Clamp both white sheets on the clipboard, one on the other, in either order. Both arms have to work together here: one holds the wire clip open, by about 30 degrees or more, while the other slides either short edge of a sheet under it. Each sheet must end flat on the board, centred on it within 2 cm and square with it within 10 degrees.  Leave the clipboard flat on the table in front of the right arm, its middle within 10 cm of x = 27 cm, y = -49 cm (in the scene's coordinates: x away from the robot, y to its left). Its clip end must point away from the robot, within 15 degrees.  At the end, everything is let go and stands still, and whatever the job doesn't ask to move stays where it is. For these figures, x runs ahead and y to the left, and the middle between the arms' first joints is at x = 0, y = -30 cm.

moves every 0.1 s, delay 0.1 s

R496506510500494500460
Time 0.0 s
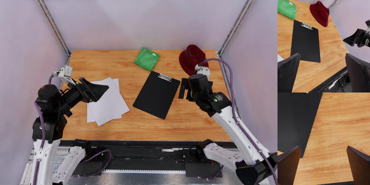C559 R565680362506566575599506486083 L462647350559511580567438459082

R493512520500488500460
R485523540501477499460
R479528557502468499476
R471529568505460500480
R466525573507455501491
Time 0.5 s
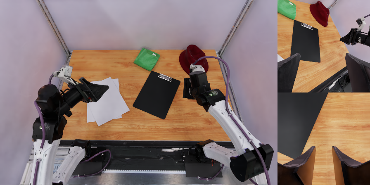C559 R563692373492573568600505506021 L462647350559511580567438459082

R464521574510452502500
R463518574511451502500
R463511578514451503500
R463506579515451504500
R465507575515452504500
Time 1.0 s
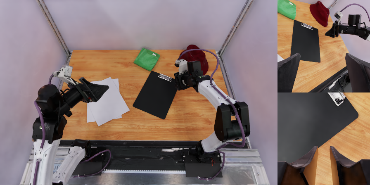C559 R554710398459574553584509553021 L462647350559511580567438459082

R468510568513454504500
R473509554511459503500
R477509541507464503500
R482505524505472502500
R486503515503478502500
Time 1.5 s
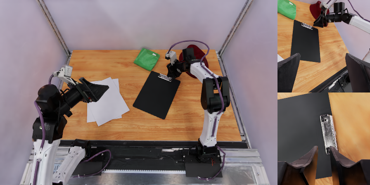C559 R545717422437568537554504584021 L462647350559511580567438459082

R491499503501485502500
R494496499500490503500
R496494496500494503500
R496494498500496503500
R497493500501497503500
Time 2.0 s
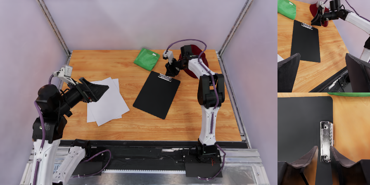C559 R544719423434569530545504589021 L462647350559511580567438459082

R497493500501497503500
R497494501501498503500
R498495501
R499498501
hold
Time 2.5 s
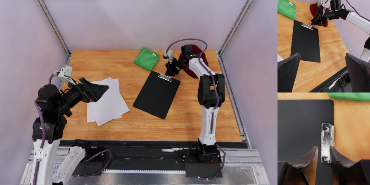C559 R543717423431567529543504590021 L462647350559511580567438459082

hold
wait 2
R495510498
R490517497
R488520496
R490523496
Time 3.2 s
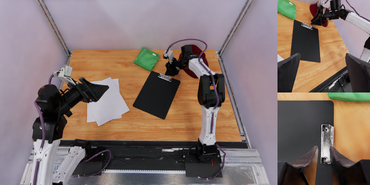C559 R543719423431566530542504591021 L462647350559511580567438459082

R489522497
R489517498
R491517498
R492516498
R493517498
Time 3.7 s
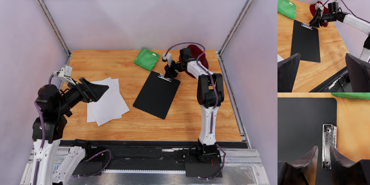C559 R541724423431566530542503591021 L462647350559511580567438459082

R494518497
R494518496
R494517496
R494515496
R494512497
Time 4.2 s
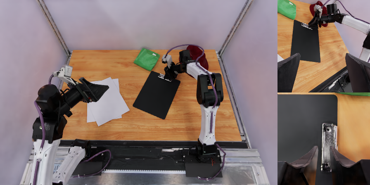C559 R541727423431566530542503591021 L462647350559511580567438459082

R494510496
R494508496
R494508496
R494508495
R495507496
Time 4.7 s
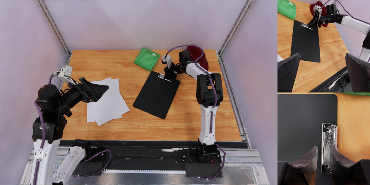C559 R541728423431566530542504591021 L462647350559511580567438459082

R497505498
hold
R501500502
hold
hold
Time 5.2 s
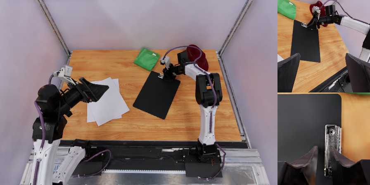C559 R540730422432566530543504590021 L462647350559511580567438459082

hold
R501502499
R501504499
R500506499
R500506500
R500505501
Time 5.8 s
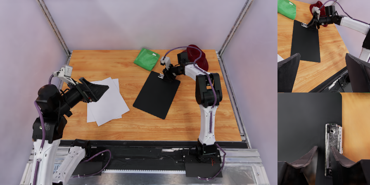C559 R540731422432567530543504590021 L462647350559511580567438459082

R500504501
R500504500
R500504499
R501504499
R501504499
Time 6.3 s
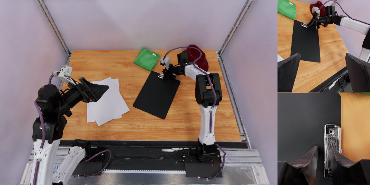C559 R540731422432566531543503590021 L462647350559511580567438459082

R501504498
R501504498
R500500500500500500500
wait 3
R500501500500500500480 L500500500500500500460
R500502500500500500480 L500500500500500500460
R500502499500500500488 L500500500500500500460
R500502498 L500500500500500500486
R500502498 L500500500500500500491
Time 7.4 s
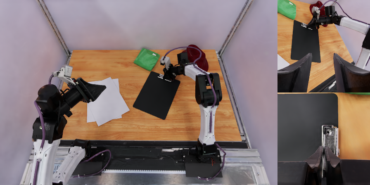C559 R540731423431566531543502590003 L462647350559511580567438459032

R500501498
R500498489 L503515502500504505500
R501495481 L506529505499508511500
R501494477 L507534506499509513500
R501492468497499499498 L510538505500511515500
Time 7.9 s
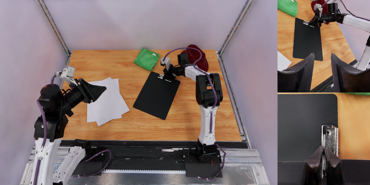C559 R540731421431565533543501590003 L463654351560516578569441459031

R501492462496498499498 L511540504501513517500
R500492463496498499499 L511536501502513515500
R499492460497498499498 L510536502502514516500
R498493459498497499498 L510539503502514517500
R498493461499497499499 L510534501503514516500
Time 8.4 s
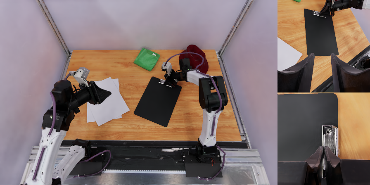C559 R541731409431566530543503590003 L465669354565530570573452452031

R498496463 L510538502502514516500
R498499466 L509539503503514517500
R499500470 L507535503503512515500
R499500478 L508536504503513516500
R498499486497499499499 L507537506504513517500
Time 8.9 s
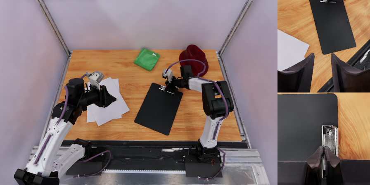C559 R541731398430565530541502591003 L468685355568546557573463443031

R499499489497499499498 L506532506504512515500
R499499490496499499499 L507534507505512515500
R499499490496499499499 L507535509505512516500
R499499490497499499499 L507531509506512514500
R499499491497499499499 L507534510505512515500
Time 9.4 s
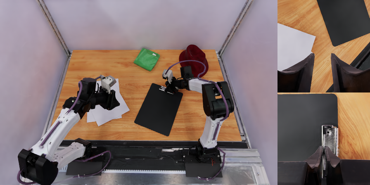C559 R541731398430565530541501591003 L470701356566560545569474433031

R499499491497499499499 L506535511505513516500
R499499493 L507530510505512514500
R500499496 L507533509505513515500
L506531509505512514500
L507530510505512513500
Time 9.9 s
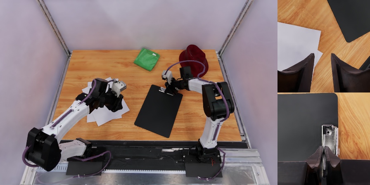C559 R540731395431567527540504592003 L472714359560572535563486423031

R501499502 L504521508505509509500
R501499502 L503516507505507508500
R500499502 L504511507505507506500
R500499502 L505512506504507506500
R500499502 L505512505503506506500
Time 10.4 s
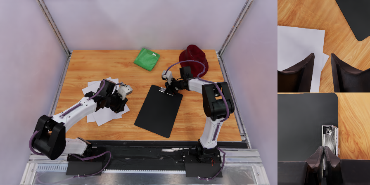C559 R540731395431567527540504592003 L472723361554579530557492418031

R501499502 L504508505503506505500
R500499502 L505505506504505504500
R500499502 L504504506503505503500
R500499502 L505503506504505503500
R500499502 L505503506503505503500
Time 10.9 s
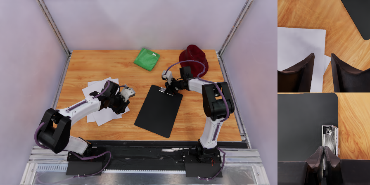C559 R540731395431567527540504592003 L472728361550582528554495416031

R500499502 L506499506504504502500
R500499502 L505497506504503501500
L505493506504503500500
L505492506504502499500
L505492505503502499500
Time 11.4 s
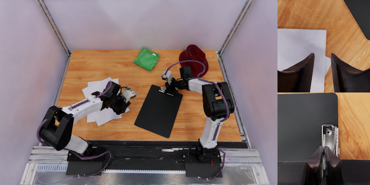C559 R540731395431567527540504592003 L473730361549583527553497415031

L505492505503502499500
L504493505503502499500
L504493505503502499500
L502495504
L502496502
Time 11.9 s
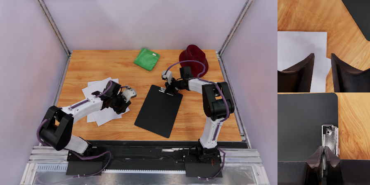C559 R540731395431567527540504592003 L473728363550582528551498414031

L501498501
hold
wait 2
L502508498
L503515497
L504520495
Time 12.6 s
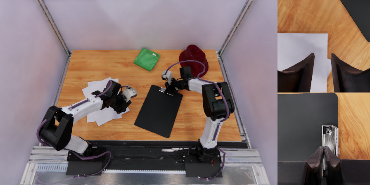C559 R540731395431567527540504592003 L475728364551581530550500413031

L501524492
L497526491496499502500
L496524493496498502500
L495523493496498502500
L495521493496498502500
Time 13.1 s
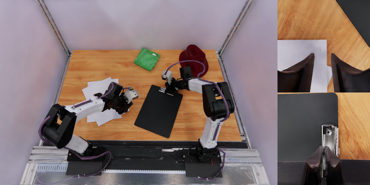C559 R540731395431567527540504592003 L477732364552580530549501413031

L494521492496498502500
L494521492496498502500
L493522491496498502500
L493522491496498502500
L493519491496498502500
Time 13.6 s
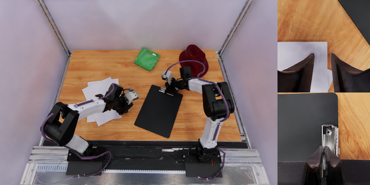C559 R540731395431567527540504592003 L477735364552580530549501413031

L494516492496498502500
L494514492496498502500
L493514491496498502500
L493514491496498502500
L493514490495498502500
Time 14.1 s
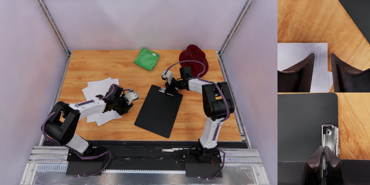C559 R540731395431567527540504592003 L477736364552580530549501413031

L493512491495498502500
L496507494497498501500
L497504496
L497504496
L497504496
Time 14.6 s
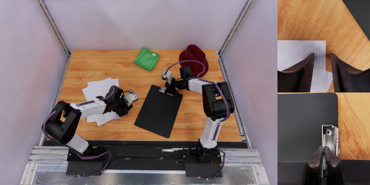C559 R540731395431567527540504592003 L476738363551581529550500413031

L497503496
L499502498499500501469
L500502501500500500469
L500502498499501500481
L498503499500500501493
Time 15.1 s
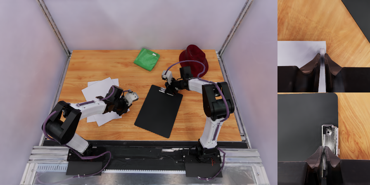C559 R540731395431567527540504592003 L476738363552580530550500414008

L499502499500500501493
L499502499500500501493
L501491491
L503480482
R501498501495500502499 L508477469500502501493
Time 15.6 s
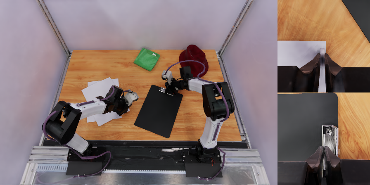C559 R540731395431567527540504592003 L476738362551580530551500414008

R501496502489500505499 L511476459500503500493
R501495502486500507499 L512481463500503500493
R500496498483500508499 L513487463500502500493
R500496494482500510499 L516490464500501500493
R498495492480500510499 L518491462500501500493
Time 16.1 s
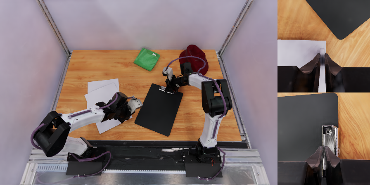C559 R541730399428567519540517590003 L482732347552581526545500411008

R498495491479500511499 L526490467501502499493
R498495491478500511499 L532490474501502498493
R498495490478500511499 L535491479502502498493
R498495489478500511499 L542490485502502497493
R498495489478500511499 L551485490503503495493
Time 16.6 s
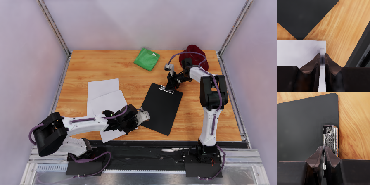C559 R541729401422562506538539584003 L490734332550584519538499407008

R498495488478500511499 L558481493504503493493
R498495488482500509499 L548480499504502493493
R499495488482500509499 L547481497504502493493
R499495488480500509499 L548482495504503493493
R499495490479499510499 L553483493503504493493
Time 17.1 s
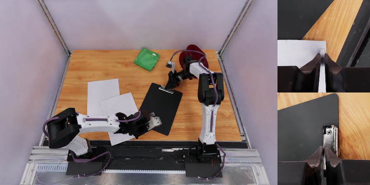C559 R542729402417556497534556576003 L504734328551584517533500406008

R499494490475500512499 L554485489503511493493
R500494488473500512499 L551485492502514493493
R500495487477500510499 L540484496503512493493
R499495485483500508499 L535485496502518493493
R499496484489500505499 L531485494502523493493
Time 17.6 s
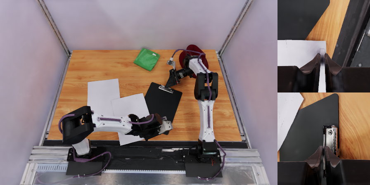C559 R542728404412545486528573563003 L516735324552584512523500403008

R498496485491500504499 L533487492501529493493
R498496488493500503499 L533488492501531493493
R498497490493500503499 L526487493501525494493
R498497491494501503499 L523487494501524494493
R498497494496501503499 L520487496501522495493
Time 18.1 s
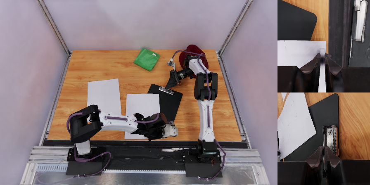C559 R542728401412543483526577559003 L524736322555583497495499400008

R499498497498501502499 L521488497500522495493
R500497499 L518488499500516495493
R500497500 L516489498500516495493
R500498501 L516488498500516495493
R500498501 L519488497500518495493
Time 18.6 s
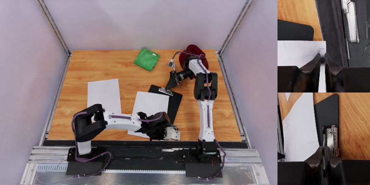C559 R542728400411542482525579556003 L527736320554583486478498403008

R500498501 L518488498500517495493
R500498502 L514488499500513495493
R500498502 L511488500500509496493
R500498502 L510487501499506496493
R500498502 L511487502499505495493
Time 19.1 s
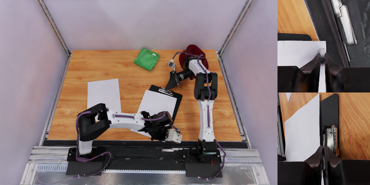C559 R542728400411541482525579556003 L530737320552583480467499406008

R500498502 L511487502499504495493
R500498502 L510487502499504495493
R500498502 L510488502500503496493
R500498502 L506492501500502497493
R500498502 L503496500
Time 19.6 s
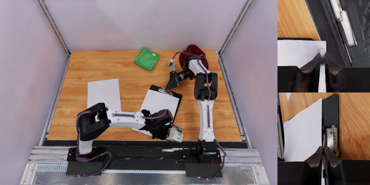C559 R542728400411541482525579556003 L533734320555581478464500407008

R500498502
R500498502
R500498502
R500498501
R500498501
R500498501
R500498501
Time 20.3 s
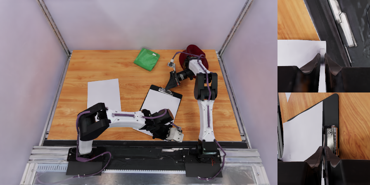C559 R542728400411541483525578557003 L533734320555581478463499407008

R500498501
R500498501
R500498501
R500498501
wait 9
L499501505500501500493
L499502509500502500493
L499502509
L501502508500503500493
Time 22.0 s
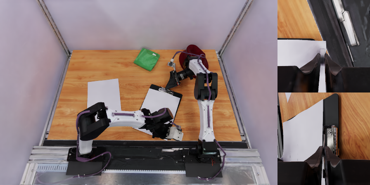C559 R542728400411541483525578557003 L532734323555581479465500406008

L503503505499504500493
L504504503499505500493
L503504504499504500493
L504504504499504500493
L504503503499504500493
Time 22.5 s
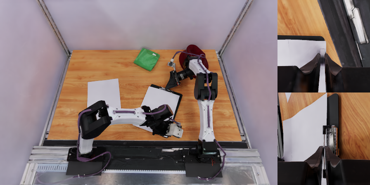C559 R542728400411541483525578557003 L533734326555581479464500407008

L504503501499504500493
L502503498499504500493
L501503496498503500493
L501502496498503500493
L501502496498503500493
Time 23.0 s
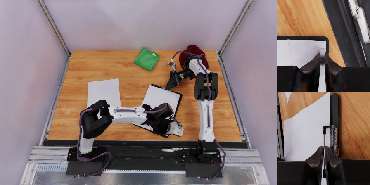C559 R542728400411541483525578557003 L534734327555581478463500407008

L501502497499503500493
L500502498
hold
hold
hold
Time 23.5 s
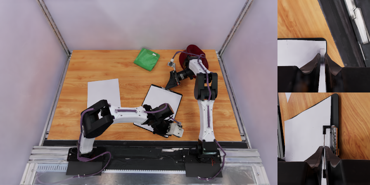C559 R542728400411541483525578557003 L534735326554580476461499408008

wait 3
R500501498507500496499 L500499500500500500523
R499502496515500493499 L500499500500500500523
R499503496522500490499 L491488503500500500520
R499505502527500488499 L483476506
R497511507529500487499 L471472511500496500500
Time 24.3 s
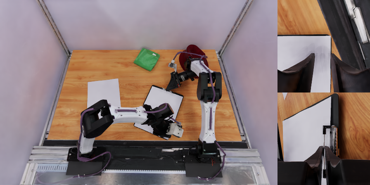C559 R543724397413548490530568567003 L532735327553581476461498408030

R495517508528499487499 L463467514501492499500
R495519509522499489499 L466472510501492498500
R496517511521500490499 L460485508500490500500
R497516510520500491499 L457496509499488502500
R498515507521500491499 L451502511498486503500
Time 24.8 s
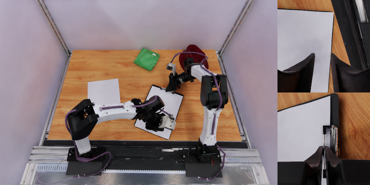C559 R542727395419559502536546581003 L520726332556580481469499405030

R498512508522500490499 L451498515500484501500
R497511509522500490499 L453496516501484500500
R497511510522500490499 L454496516501483500500
R498510510517500492499 L468497512501487500500
R498512511518500492499 L467500512501487501500
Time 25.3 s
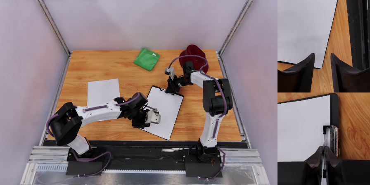C559 R541728393425565514539526588003 L502725338559580490487498401030

R499513510519501492499 L464501512501487502500
R499515508521500491499 L454503514501485502500
R498511509518500493499 L464501511501488502500
R498506513514500495499 L463502510501488502500
R499505514511500496499 L462504509500488503500
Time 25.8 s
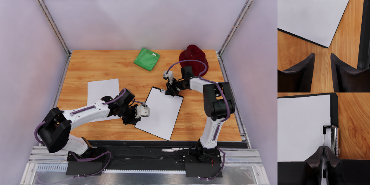C559 R541730393429566523540511591003 L491724343560580499501498400030

R499506512509500496499 L452507511500486503500
R499506510508500497499 L463505507500490503500
R498506508507500497499 L464506505501494502500
R498505507506499498499 L463509505
R499503506504500498499 L457512506499498502500
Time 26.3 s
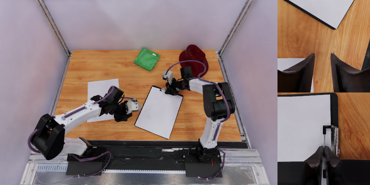C559 R541731394430567527541506591003 L476725349558581508516499401030

R500503505 L466510502
R501503503 L474509498499503501500
R501503502 L479509495499505500500
R501503501 L479509496499504500500
R500503500 L481509495499503500500
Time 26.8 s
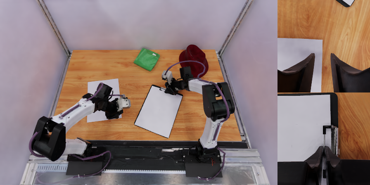C559 R540731395431567529541503591003 L465727353557581511519500402030

R500503500 L485510493498504500500
R500503500 L487510492497503500500
R500503499 L489509491497503500500
R500502499 L490510491496502500500
R500502499 L490510490496502500500
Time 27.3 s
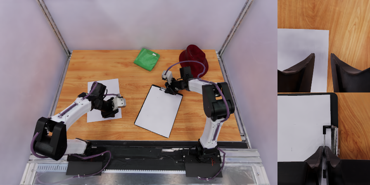C559 R540731396431567529541503591003 L460727355558581511517501402030

R500502499 L490511491496502500500
R500502499 L493510490496502501500
R500502499 L496509489496502501500
R500502499 L499508488496502500500
R500502499 L499507488496501500500
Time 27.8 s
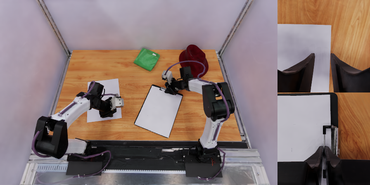C559 R540731396431567529541503591003 L458728356558581511517501401030

R500502499 L499507488496501500500
R500502499 L499506489496501500500
R500502499 L499504493
L500501497
R500502499
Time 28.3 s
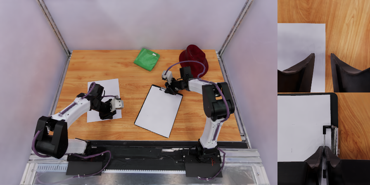C559 R540731396431567529541503591003 L458730353558581507515498401030

R500502499
R500502499
hold
L498508499
R500502499 L498514499
L498517500
R500502499 L500514504
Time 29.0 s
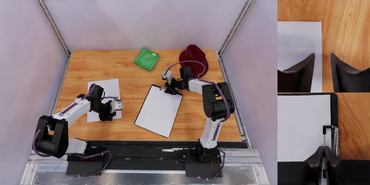C559 R540731396431567529541503591003 L457734350557582504515494401030

R500502499 L501510509504500499500
R500502499 L502508510505500499500
R500502499 L502507509505500499500
R500502499 L502507508504500499500
R500502499 L502507508504500499500
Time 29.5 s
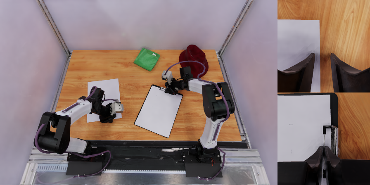C559 R540731396431567529541503591003 L457738350557582505515495401030

R500502499 L502506508504500499500
R500502499 L502505508504500500500
R500502499 L502505508504500500500
R500502499 L501505508504500500500
R500502499 L501505508504500500500
R500502499 L502505508504500500500
R500502499 L502505508504500500500
R500502499 L501505508504500500500
R500502499 L501505508504500500500
R500502499 L501503504502500500470
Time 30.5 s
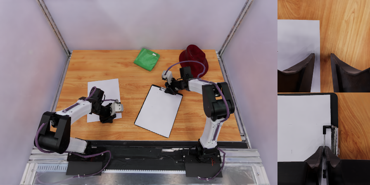C559 R540731396431567529541503591003 L457738350558581505516494401030

R500502499 L500502500500500500470
L500503497499500501481
R500502499 L499503495498500501493
R500502499 L499503495498500501493
R500502499 L499503495498500501493
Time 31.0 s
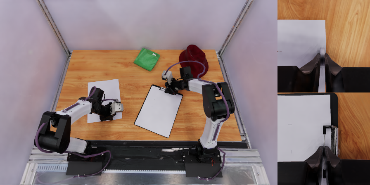C559 R540731396431567529541503591003 L457738352559581507516497401008

R500502499 L505491492
R500502499 L511479489
R500502499 L524476484498497501493
R501502499 L534475483500494501493
R500502499 L535478491502491501493
R500502499 L535484494502487501493
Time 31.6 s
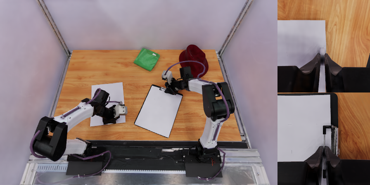C559 R540731396431566529541503591003 L466733343558581501512492401008

R500502499 L536488497503485501493
R501502499 L541490496504485500493
R500502499 L544490496505487499493
R500502499 L546490498506488498493
R500502499 L547491500506489498493
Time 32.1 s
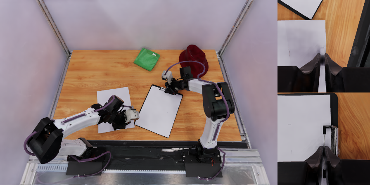C559 R540731396431566529541503591003 L479732334555583502518491402008

R501502499 L536490507506490498493
R500502499 L541486509507490496493
R500502499 L547483509508491494493
R500502499 L556483504508492494493
R501502499 L546484505508494494493
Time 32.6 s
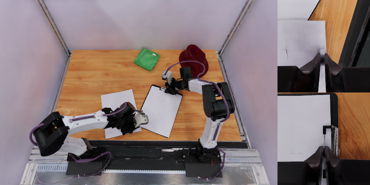C559 R540731396431566529541502591003 L490734328552586503521491403008

R501502499 L547484506508492493493
R500502499 L549483505507492493493
R500502499 L552483503507493493493
R500502499 L552484501506502492493
R501502499 L546485502506509491493
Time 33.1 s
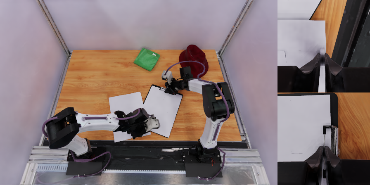C559 R540731396431566529541502591003 L502735324551586504520492402008

R500502499 L541486504506515491493
R500502499 L538486502505521491493
R501498499491500504499 L537486499505525491493
R501495500484500507499 L536487497504528491493
R502493499476500510499 L533488496504529492493
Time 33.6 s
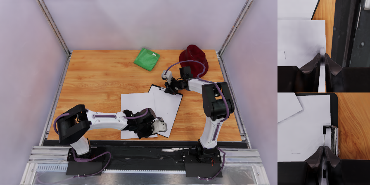C559 R539731397430566526539505592003 L511735324553585493499492400008

R503493494471501512498 L530490495503529493493
R505492489468501513498 L527490496503529494493
R505492486466502513498 L526491497503528494493
R504492484465502514498 L524490502503521494493
R504492483464502514498 L521491506503514494493
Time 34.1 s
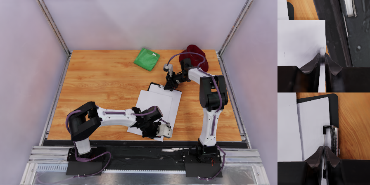C559 R540729402421561508536534587003 L519736322549583475468491406008

R504492483464501514499 L519490511503507495493
R504492483463501513499 L518490515503504495493
R504493483465501513498 L518490518503501495493
R504493482468501511499 L517490518503501495493
R504494482472501510499 L516490516502501496493
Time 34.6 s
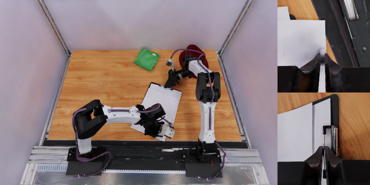C559 R541728404413549491529565570003 L521737325548583472462492408008

R503494482478501506498 L517490515502501496493
R503495482483501504498 L517490515502500496493
R503496482487500502498 L516490515503500496493
R505496485489501501498 L514490512503500496493
R505496487489501500498 L513490510503500495493
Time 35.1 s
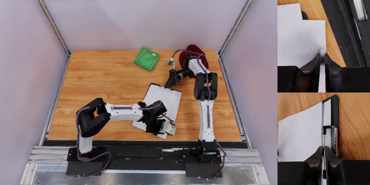C559 R541728403411543486525573564003 L523737328548583472462491408008

R505496488490502500498 L512490509503500495493
R503496489491501500498 L512490508503500495493
R503496491492501499498 L512490508502500496493
R502496492493501499498 L512490508502500496493
R502496495495501499498 L511491507502500496493
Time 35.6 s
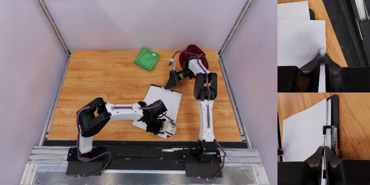C559 R541728401410541483524577559003 L524736329549583472461492408008

R501497497 L507494505502500497493
R501497498 L504497504
R500497499 L503498503
R500497500 L503498503
R500498500 L503498502
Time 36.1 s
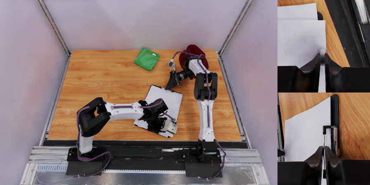C559 R542728400411541482525578557003 L526735330550582473461493408008

R500498501 L502499502
R500498501 L501499502
R500498501
R500498501
R500498501
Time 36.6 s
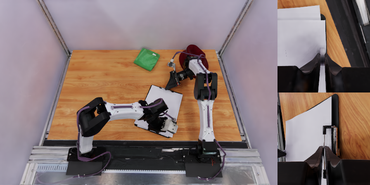C559 R542728400411541482525579556003 L526734330551581473461494408008

R500499501
R500499501
R500499501
R500499501
hold
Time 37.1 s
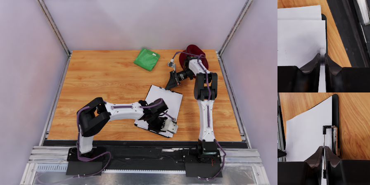C559 R542728400411541482525579556003 L526735330551582474461495408008

R500499501
R500499502
hold
R500499501
R500499502
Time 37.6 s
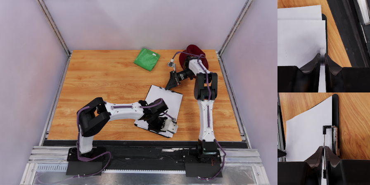C559 R542728400411541482525579556003 L526735330551582474461495408008

R500499502
hold
R500499501
hold
hold
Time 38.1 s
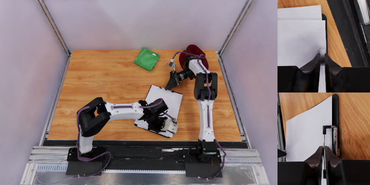C559 R542728400411541482525579556003 L526735330551582474461495408008

R500499501
hold
hold
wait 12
R499500499508500497498 L500499499500500500523
R498501498515500494498 L500499499500500500523
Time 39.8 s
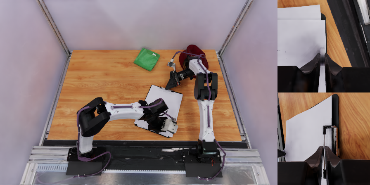C559 R542728400411542483526578558003 L526735330551582474461495408010

R498501497521500491498 L495486500500500500520
R498502503525500489498 L491473501
R495504507528500489498 L481464505500496500500
R493507509528499489498 L474460510501492499500
R493507510521499492498 L477473508500492500500
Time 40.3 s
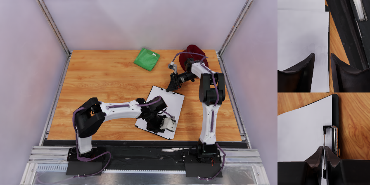C559 R543727395417556496535557574003 L523725332553581476463497407030

R494506512520499493498 L469485508499489502500
R495506511520500494498 L461498508497486505500
R495506507518500494498 L457504508496484506500
R496502508515496495498 L455499512497482505500
R497501511511492497498 L457495513498482503500
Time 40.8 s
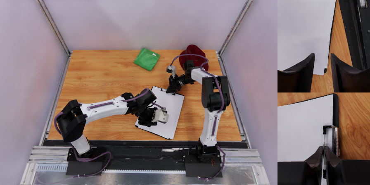C559 R542728395422562507538539584003 L511717338558580486477499403030

R498502510508490499498 L459497511498482503500
R499502508507488499498 L457498512498482504500
R500507505504486500498 L457499511497482504500
R501512500501486500498 L458500511497482504500
R501514498500489500498 L469504505496487504500
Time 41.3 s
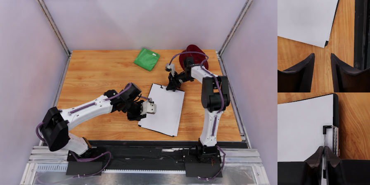C559 R543726399423564505530529591003 L496711344561580500499501400030

R500512495499490501498 L474506503496489504500
R500510496499491501498 L477508501496491504500
R499510499499492501498 L476509502496490504500
R499510499499493502498 L477507502496491504500
R499511498499493502498 L481507501496492503500
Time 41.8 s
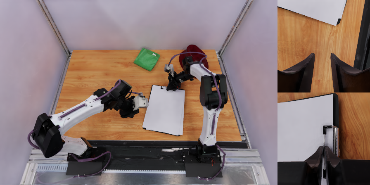C559 R543727398424565499522528593003 L488708347560580507510501400030

R500510498499494502498 L484509500496493504500
R500510500499495502498 L486509499496494503500
R500509500499495502498 L487509498496494503500
R499509500498496502498 L488509498496495503500
R501511500499492502498 L491511497496496503500
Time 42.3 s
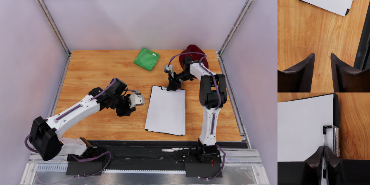C559 R543727397424565496518526595003 L484707349559580510515501401030

R503512500500488502498 L493512496496497503500
R503513500499489502498 L495512496496498503500
R502512497498492502498 L495512496496498503500
R501510494497495502498 L495512496496498503500
R500509495497497502498 L495512496496498503500
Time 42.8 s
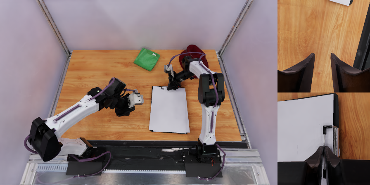C559 R544728398425565491510525596003 L483707348559580510516501401030

R499509498497498502498 L496510497497498502500
R499509499498498502498 L498508498498498502500
R499508499498499502498 L499505500
R499505498 L501502501
hold
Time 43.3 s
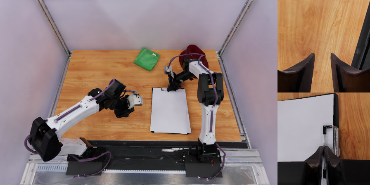C559 R544730398424564489508526596003 L482709347557582509518499402030

hold
hold
hold
hold
hold
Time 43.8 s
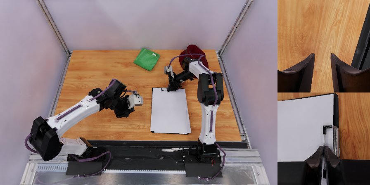C559 R544730397424564489508526596003 L482710347556582509519498402030

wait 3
R500502499499500500514
R500503500499500500509
R500491501499500500508
R501480505
R511467502504504497500
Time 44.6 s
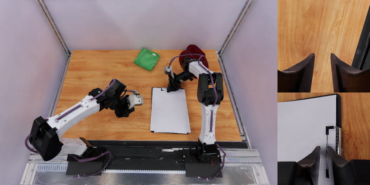C559 R544728397423563488507528596012 L482710348557582510519499402030

R520458498508508495500
R532451489511513491500
R541442489517517488500
R545440492521519486500
R547445493522520485500
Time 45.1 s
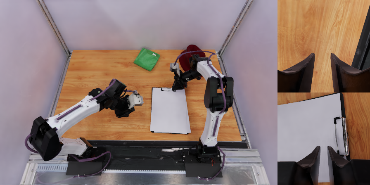C559 R553711390425566503521519596012 L482710348557582510519499402030

R536467500516515487500
R523485506510510490500
R513499510505505492500
R509506508502504493500
R508505508503503494500
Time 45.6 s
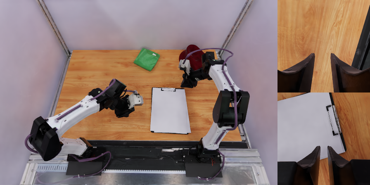C559 R560701388431570519533507594012 L482710348557582510519499402030

R507505508503503494500
R506504506503502495500
R504501505502501497500
R501499503
R500498501
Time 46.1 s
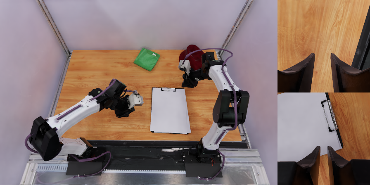C559 R562703390435573522536504593012 L482710348557582510519499402030

R499498501
R498498500
R498498500
R498498500
R499498500
R499498500
R499498500
R499498500
R499498500
R499498500
R499498500
R499498500
R499498500
R499498500
R499498500
R499498500
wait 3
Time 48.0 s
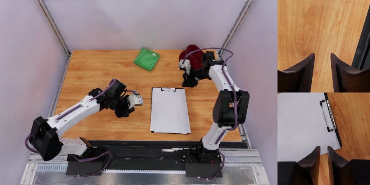C559 R562703390435573522536504593012 L482710348557582510519499402030

hold
hold
hold
hold
hold
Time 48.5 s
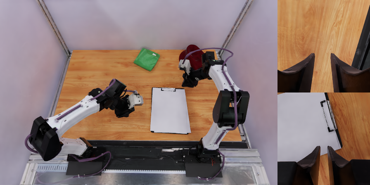C559 R562703390435572522536504593012 L482710348557582510519499402030

hold
hold
hold
hold
hold
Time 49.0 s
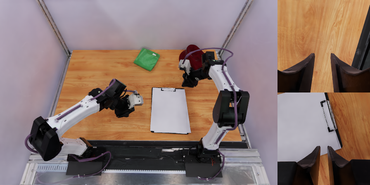C559 R562703390435572522536504593012 L482710348557582510519499402030

hold
hold
hold
hold
hold
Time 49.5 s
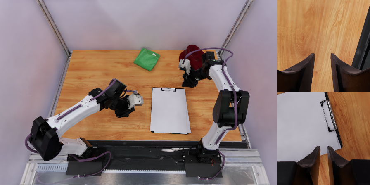C559 R562703390435572522536504593012 L482710348557582510519499402030

done
